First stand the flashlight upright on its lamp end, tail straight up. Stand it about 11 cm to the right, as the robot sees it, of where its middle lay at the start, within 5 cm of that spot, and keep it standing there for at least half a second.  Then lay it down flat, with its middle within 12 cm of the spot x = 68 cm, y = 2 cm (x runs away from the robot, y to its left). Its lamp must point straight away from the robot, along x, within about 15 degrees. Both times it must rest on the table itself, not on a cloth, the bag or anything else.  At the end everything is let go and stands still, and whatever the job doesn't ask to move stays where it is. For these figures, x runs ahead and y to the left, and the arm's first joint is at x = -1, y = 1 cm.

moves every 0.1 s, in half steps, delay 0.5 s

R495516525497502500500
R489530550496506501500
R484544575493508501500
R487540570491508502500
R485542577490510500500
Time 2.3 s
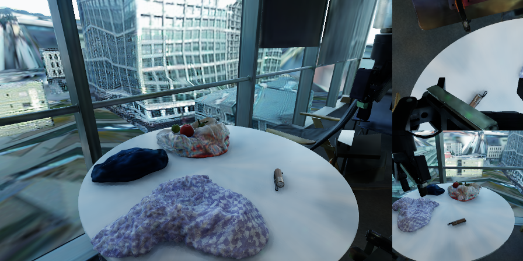C522 R598537360509600504405510471087e633454245

R484544582488512502500
R480548590488514502500
R484540575491512502500
R480542578491512502500
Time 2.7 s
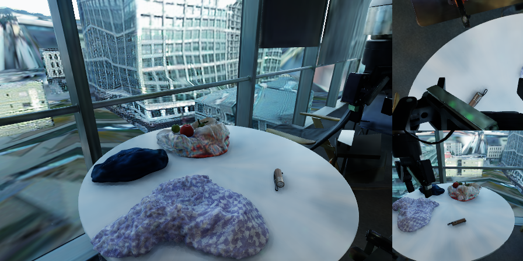C522 R597541364508600503404509472087e631450251

R479546582490512503500
R476548589490514503500
R481540575491512502500
R480546578490514503500
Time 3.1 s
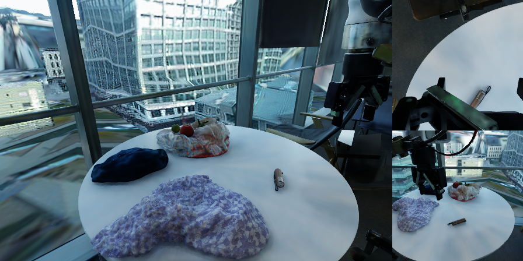C522 R595547374508600498404508475087e626443267

R479548579490514503500
R477552586490516503500
R481544572493514503500
R481548575491514502500
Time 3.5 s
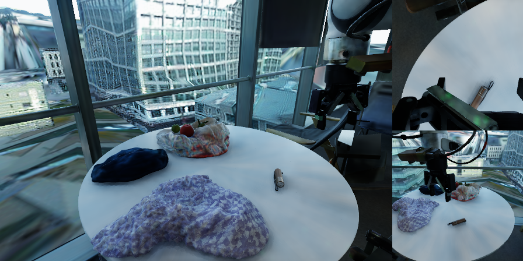C522 R593553384508599494403506478087e620439283

R479552579490514503500
R477554586488516504500
R481546572490514503500
R483550571488516502500
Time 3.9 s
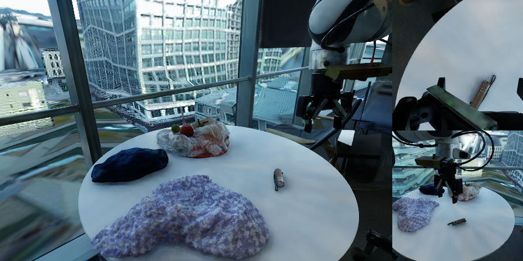C522 R591560393507599488402505483087e615439298

R480552570487516503500
R478556574484518503500
R482544561486516501500
R482550561484516503500
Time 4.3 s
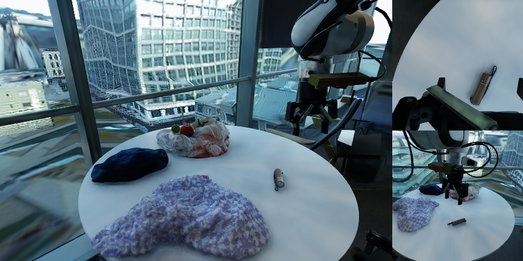C522 R588567403505598483401503488087e610442313

R479556560481518502500
R476562566480522504500
R481550556484518503500
R479560553480520504500
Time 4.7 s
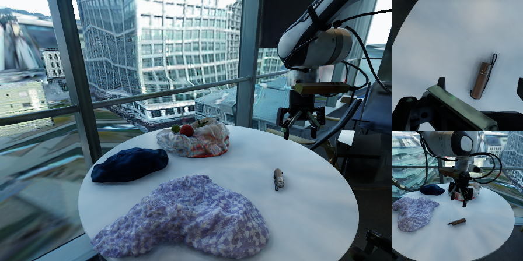C522 R586575412503598478400502494087e606448326

R478560546477522503500
R477560544477524503500
R478554543480522504500
R481548531481520502500
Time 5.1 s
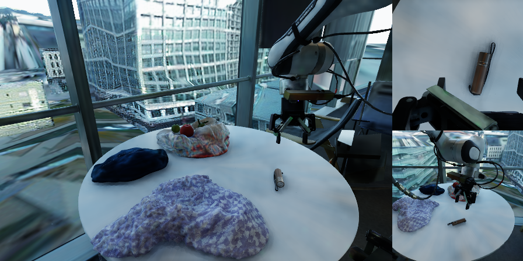C522 R583583420500596471400500501087e603456339

R481540518483518504500
R482530509484518503500
R482522507487516503500
R485516504487514503500
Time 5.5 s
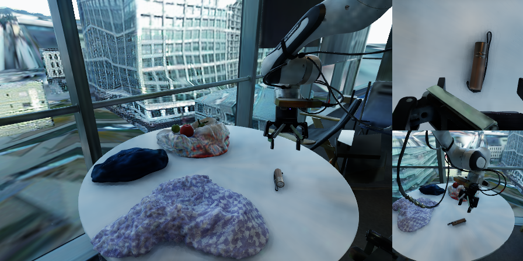C522 R582592426496593462400500510087e601467350

R487512503490514503500
R487510503490512503500
R488510502490512503500
R487508500490512503500
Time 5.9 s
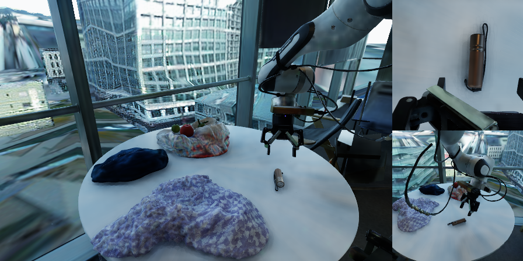C522 R580600428493589456401500517087e601476357

R488504502493510503500
R490498500494508502500
R490494500496506501500
R492490499496506501500
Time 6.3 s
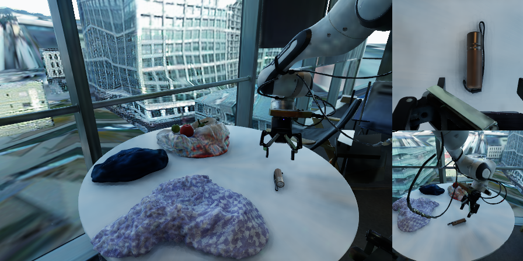C522 R579603428490588453402500521087e601480360

R492490499497506503500
R494492499
R497496500
hold
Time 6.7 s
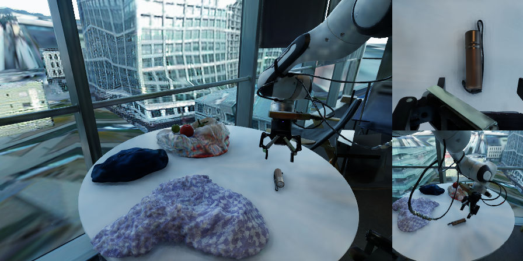C522 R579605428489586451403500523087e601483361

hold
hold
hold
hold
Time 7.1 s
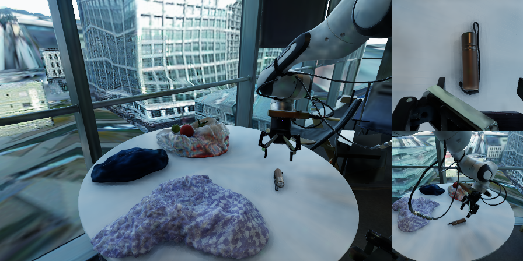C522 R578604429487586450403500525087e601483361

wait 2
R502526483502496499500
R502552468500494497500
R502562465502492499500
R505566465502492499500
R506562467504492499500
R507544477506492501500
R507530484506494501500
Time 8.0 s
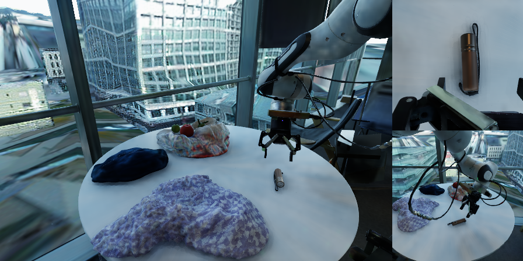C522 R578604428486585450403500526087e602483361

R507516492506494501460
R505508496507494499460
R506504498507494499460
R506504498506494501460
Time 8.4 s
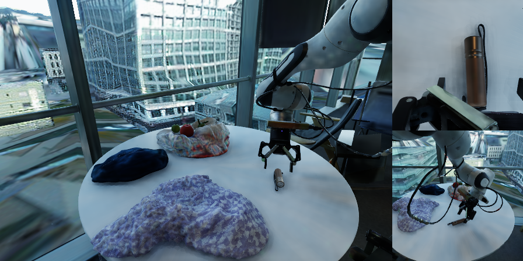C522 R578613423487584448403501526087e601485362

R505504496506494501460
R505504496506494501460
R505502496506494501460
R506500495504496499460
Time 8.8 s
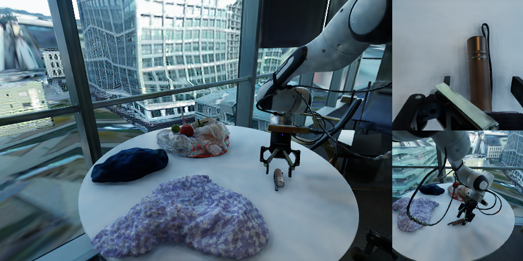C522 R578616421487584448403501525071e601486363

R506502495502496499469
R506502495502498499474
R505502496500498497474
R506502498500498497474
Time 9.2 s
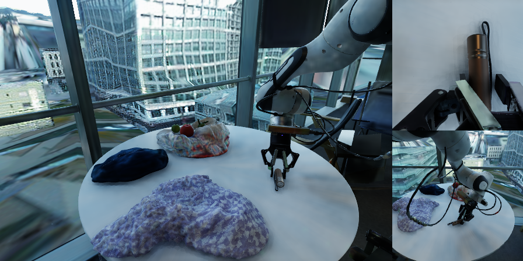C522 R578616422487585449403500524035e601486362

R504502499
R506502501
R506502501
R506502501
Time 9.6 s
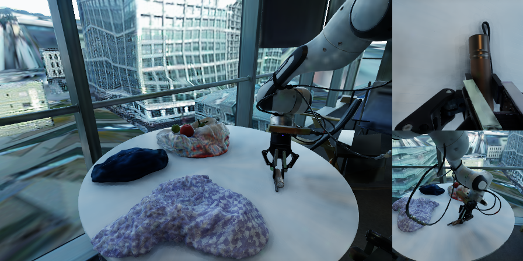C522 R578616421488586450403499523026e600484362

R507478502508508491490
R508454504516514482490
R512438506526522471490
R508426504529528466490
R507424499532532464490
R510428497534534465490
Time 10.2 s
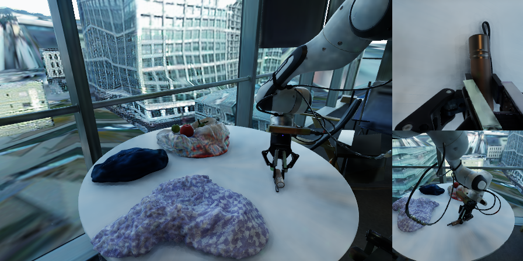C522 R578616421489586450403500522026e600483361

R516438497534534465490
R523446500534534465490
R525454503534534465490
R525458505534534465490
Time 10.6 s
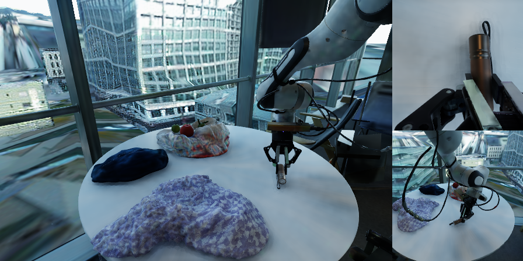C522 R581611424497592462405510531026e597476356

R525462508536534465490
R527466511536534465490
R527470514536534465490
R528474516536536468490
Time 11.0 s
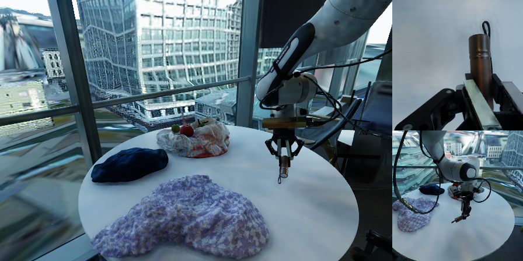C522 R584604425511597478413520546026e593466347

R528478519538534467490
R528480519538534467490
R528486521538534464490
R526494525538534464490
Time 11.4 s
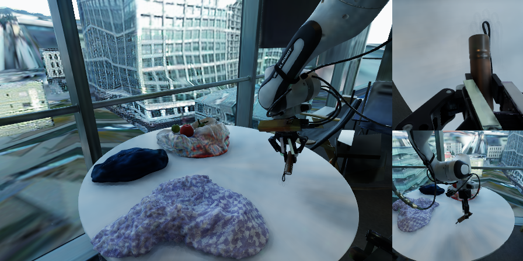C522 R590600426527596492425526561026e589462340

R527500530539534463490
R526504533539532463490
R526506533540532460490
R523506535540532460490
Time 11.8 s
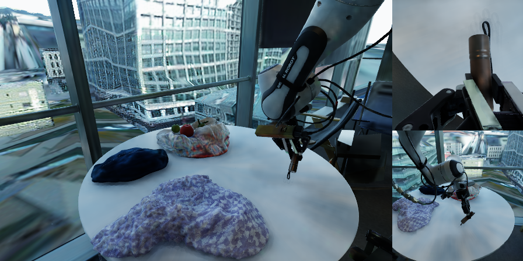C522 R595597427544590503440526576026e583461336

R513500536530524468490
R509500537529524469490
R508498535530524468490
R505496532527522470490
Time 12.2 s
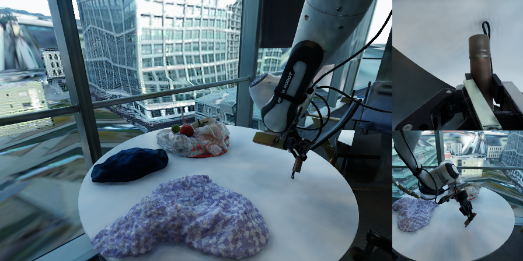C522 R600598427559580510456521587026e575465334

R501500530526520469490
R497502528526520469490
R497506528527520470490
R493504526522516477490
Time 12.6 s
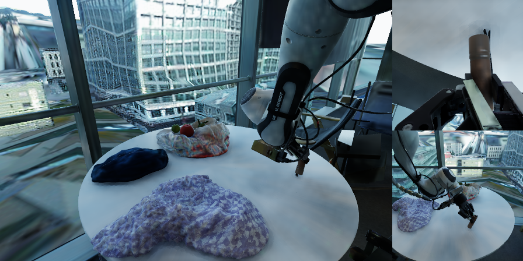C522 R603600428570570513469514594026e566472333

R492502525515512483490
R489496522510508490490
R488494517508508494490
R487492513506506495490
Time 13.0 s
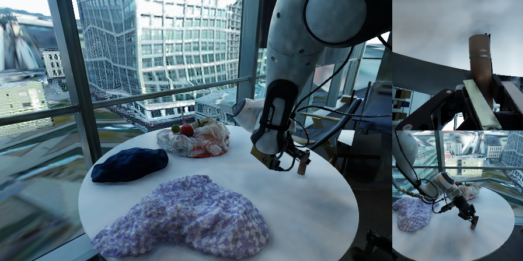C522 R605601429579559513479507598026e560480333

R485494510505506496490
R486498509503506497490
R488502504
R493506501
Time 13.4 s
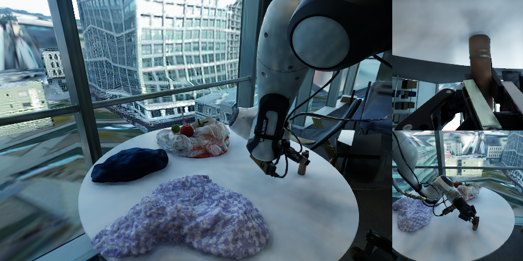C522 R606603431584553514482503598026e556486334

R497506497
R500506497
R500502497
hold
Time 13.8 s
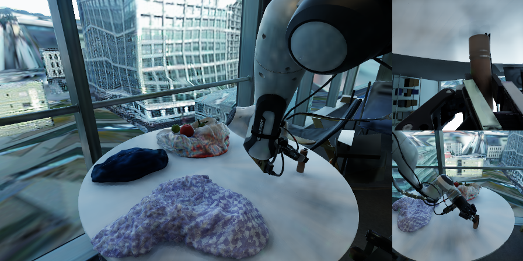C522 R604601432585551513484501599026e555487334

hold
hold
R502506499
R502512499
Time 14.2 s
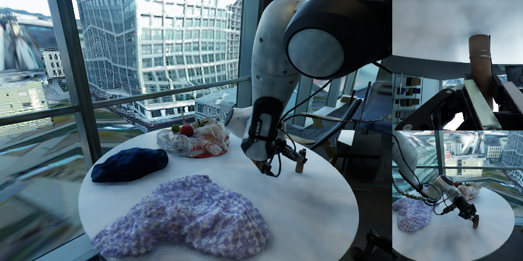C522 R604602432585550513485500599026e555489334

R500512500
R500512500
R498508501
R500506503
R500504503
R500504503
R500504503501498502535
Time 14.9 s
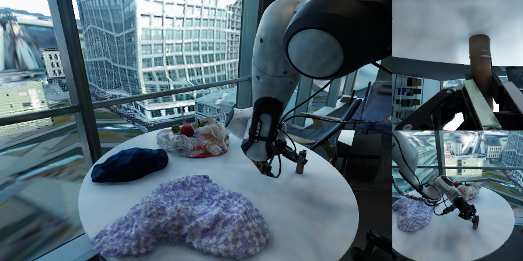C522 R604603432585551512485501599026e555489335

R500504503501498502535
R500504503501498502535
R500504503501498502527
R500504503501498502519
R500504503500498500510
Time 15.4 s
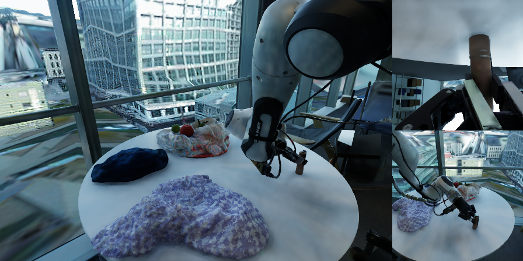C522 R604603432585551512486501599026e555489335

hold
hold
hold
hold
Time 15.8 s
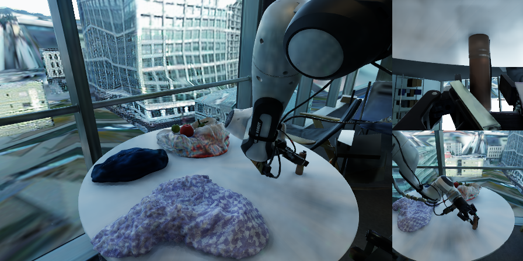C522 R604603432585551512485501599055e555489335

hold
hold
hold
hold
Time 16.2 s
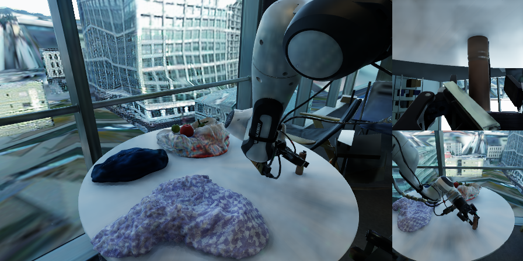C522 R604604432585551513485501599061e555489335

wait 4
R502498496
R502498493
R502498493500500500460
R502498493500500500460
R502498493500500500460
R502498493500500500460
R502498493500500500460
R502498493500500500468
R501498494500500500474
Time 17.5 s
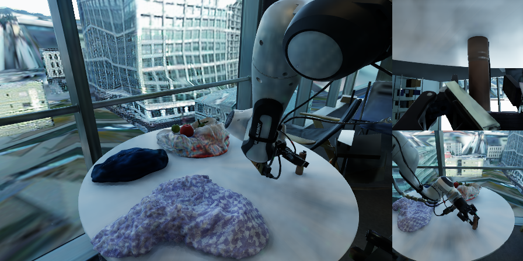C522 R604604432585551513485501599054e555489335

R501498494500500500474
R499498496500500500474
R499498496
R497498497
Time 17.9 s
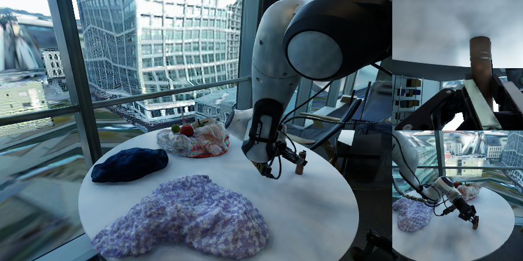C522 R604604432585551512485501599026e555489335

hold
hold
R493482501506506511490
R488464502512514521490
R477456500516520533490
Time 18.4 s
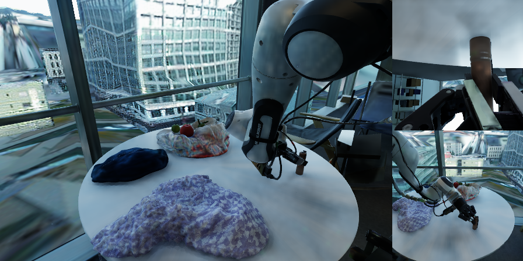C522 R604604431585551512485501599026e555489335

R469454500518526542490
R456462497518528547490
R449470495518530547490
R443478497518530547490
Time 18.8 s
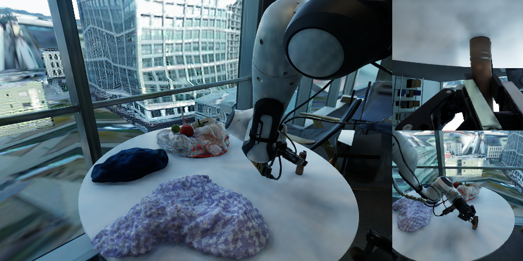C522 R604603431584552513486499599026e555488334

R436484498518530547490
R428490499518530547490
R422494502518530547490
R416498504518528547490
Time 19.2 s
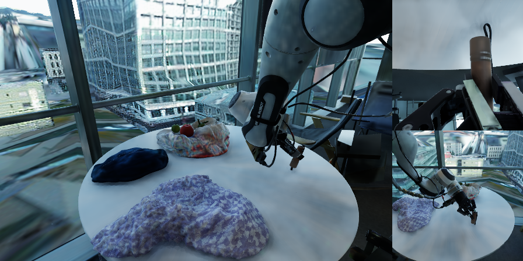C522 R599597432575565510497488599026e560479333

R414500505518528547490
R411502505518530547490
R411504505518530547490
R410508506518530547490
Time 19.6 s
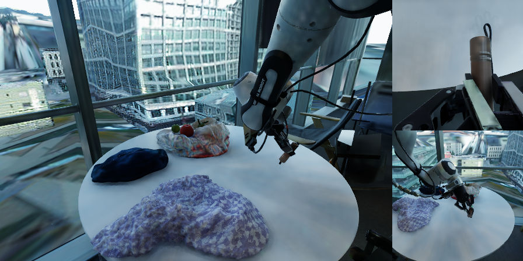C522 R590594432561579509514479597026e566471332

R411512508518530547490
R412516509518530547490
R415518509518530547490
R418522510518530547490
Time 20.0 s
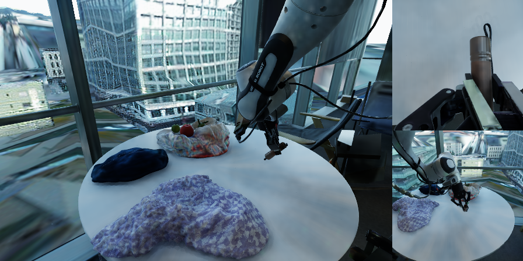C522 R578594433543590511531474591026e570466331

R422524509518530545490
R428528509518530545490e504508515
R434530510518530545490
R439536511518528545490
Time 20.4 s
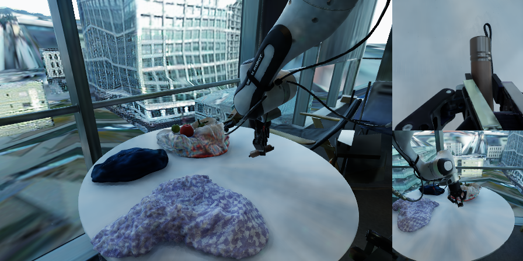C522 R564596434524596516549474583026e572464331

R447540514517526543490
R471534515511518530490
R483536517511518527490
R487540518511518527490
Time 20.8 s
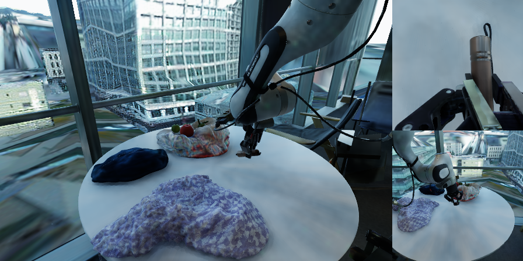C522 R552599435504597524565479573026e574464332

R485542517510516525490
R493546516508514522490
R498544517505512516490
R501544514504512515490
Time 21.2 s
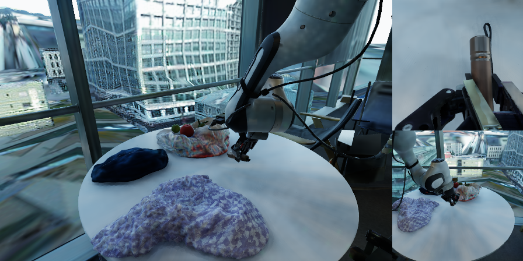C522 R543603434489594533577487563026e577466337

R503542513503510513490
R502542512502510512490
R502542512502510512490
R502540512500508510490
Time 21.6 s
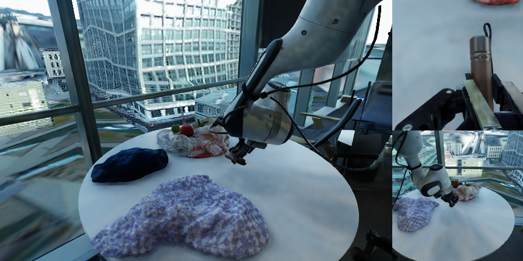C522 R540606435480589540582493557026e583468344

R502534512501506507490
R503530513499504506490
R504524515
R503522513
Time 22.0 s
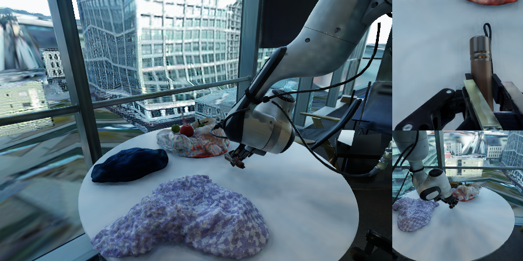C522 R539609435476587543585497553026e589472351

R506520513
R506520513
R506520513
R503516513
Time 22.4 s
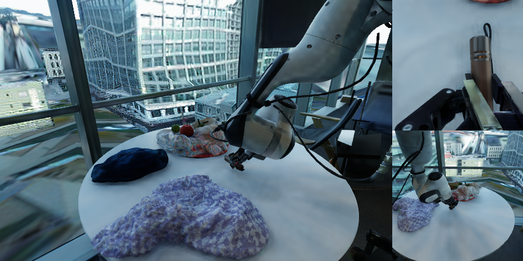C522 R539611435475585545586498551026e592475354

R498510510
R495504507
R494500502
R496496498
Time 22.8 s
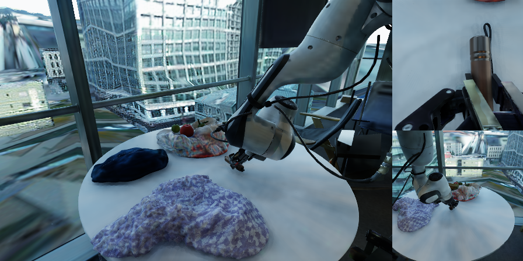C522 R540612435474586545586499551026e593476355

R500496497
R502498496
R502498496
R502498496
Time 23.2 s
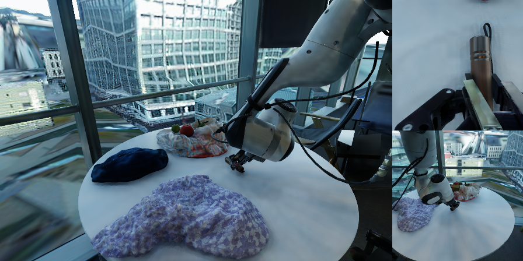C522 R540614437474585545587500550026e594478356

R502498496
R502498496
R502498496
R502498496
R502498496
R502498496
R502498496
R503498497
R503498497
R503498497
R503498497
R503498497
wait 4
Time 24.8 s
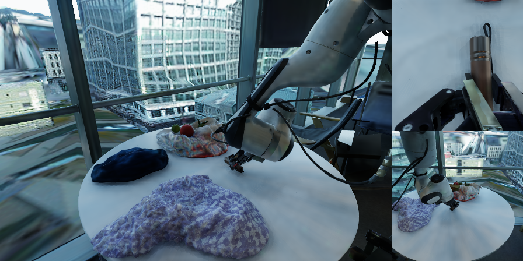C522 R539614437474585545586500551026e594478356

hold
R500506500
R498514501
R498516501
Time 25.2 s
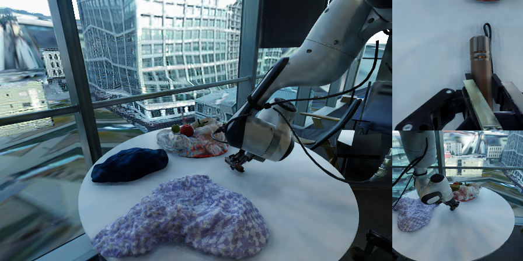C522 R540614437474586545586500551026e594478356

R498518501
R497520503
R498520504
R497518505
R497516505
R495514507500500500522
R496514508500500500522
R495512507500500500522
R495512507501500502515
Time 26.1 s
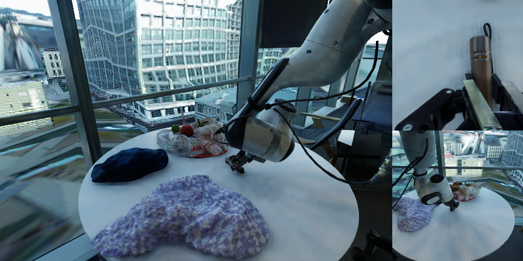C522 R540614436474586544586500551026e594478356

R495510507501500502507
R496508508
R496504508
R497500505
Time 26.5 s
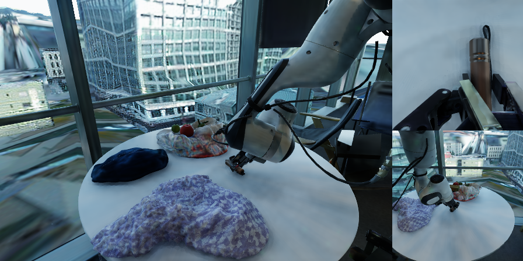C522 R540615436474586544586499551037e593478356

R498498504
hold
hold
hold
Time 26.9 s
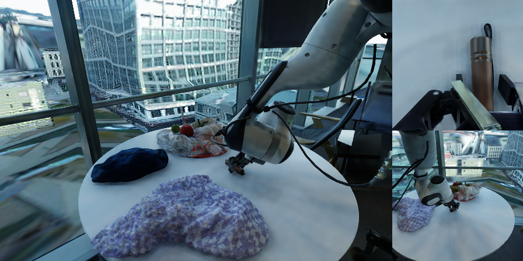C522 R540616436474586544586500550048e593479357

R505474491498500501521
R512452483498500501521
R520410468500500500536
R528374452499500498528
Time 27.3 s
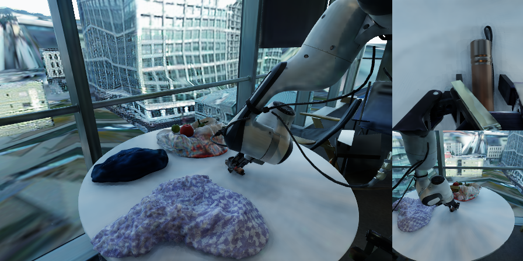C522 R540617437474586545586500551048e593480357

R533364442496500498519
R534366434493502498511
R529406438492502499500
R524442447492502499500
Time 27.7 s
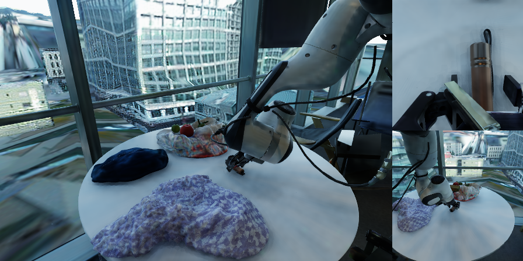C522 R539615437473585545586500551064e594478356

R519474456492504499500
R515494465492504499500
R511498473492504499500
R508496478493504501500
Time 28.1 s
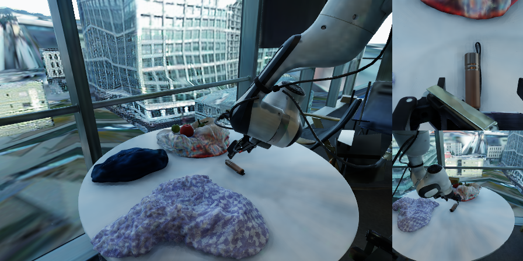C522 R541598435473584547586499552087e596467348

R505490483496504501500
R504488489
R502492493
R502496496
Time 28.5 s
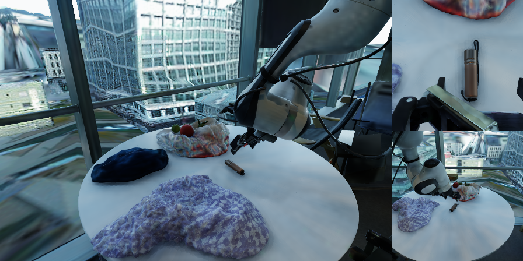C522 R543594432473585546586498552087e597461343

hold
R500504503
R500504503
R498504504
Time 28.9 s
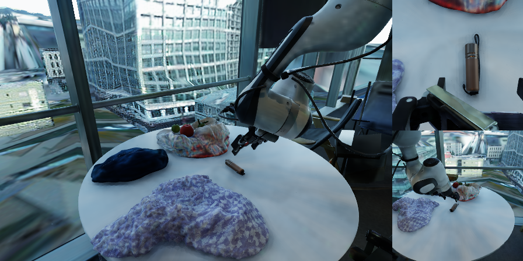C522 R544593429474585545586500550087e597460342

R498504504
R497504503
R497504503
R497504503
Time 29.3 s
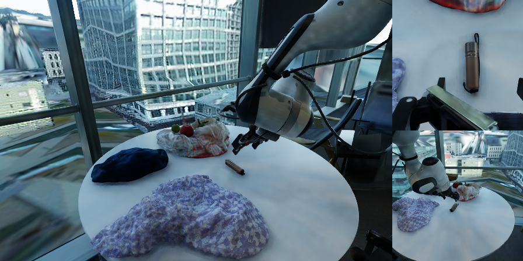C522 R544592429474586545587500550087e597459341

R498504504
R498504504
R498504504
R498502504
R498500504
R497500505
R497498505
R498498504
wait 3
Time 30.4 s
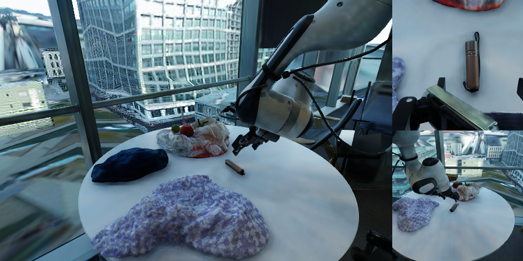C522 R544593429474586544587500550087e597459341

hold
hold
hold
hold
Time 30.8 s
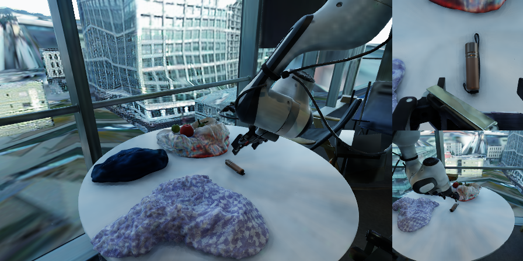C522 R544593429474586545587500550087e597459341

hold
hold
hold
hold
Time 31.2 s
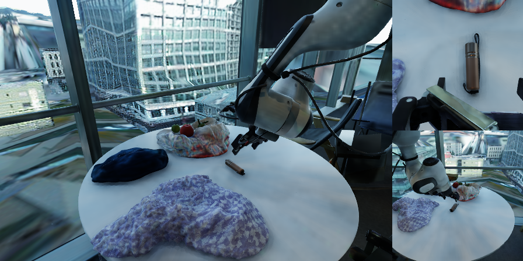C522 R544593429474586545587500550087e597459341

hold
hold
hold
hold
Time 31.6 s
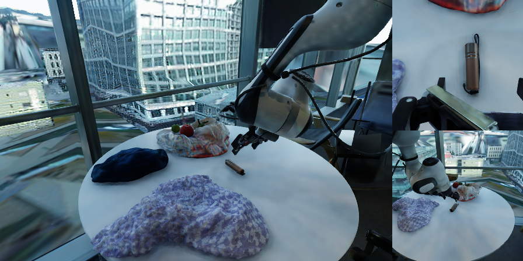C522 R544593429474585545587500550087e597459341

done
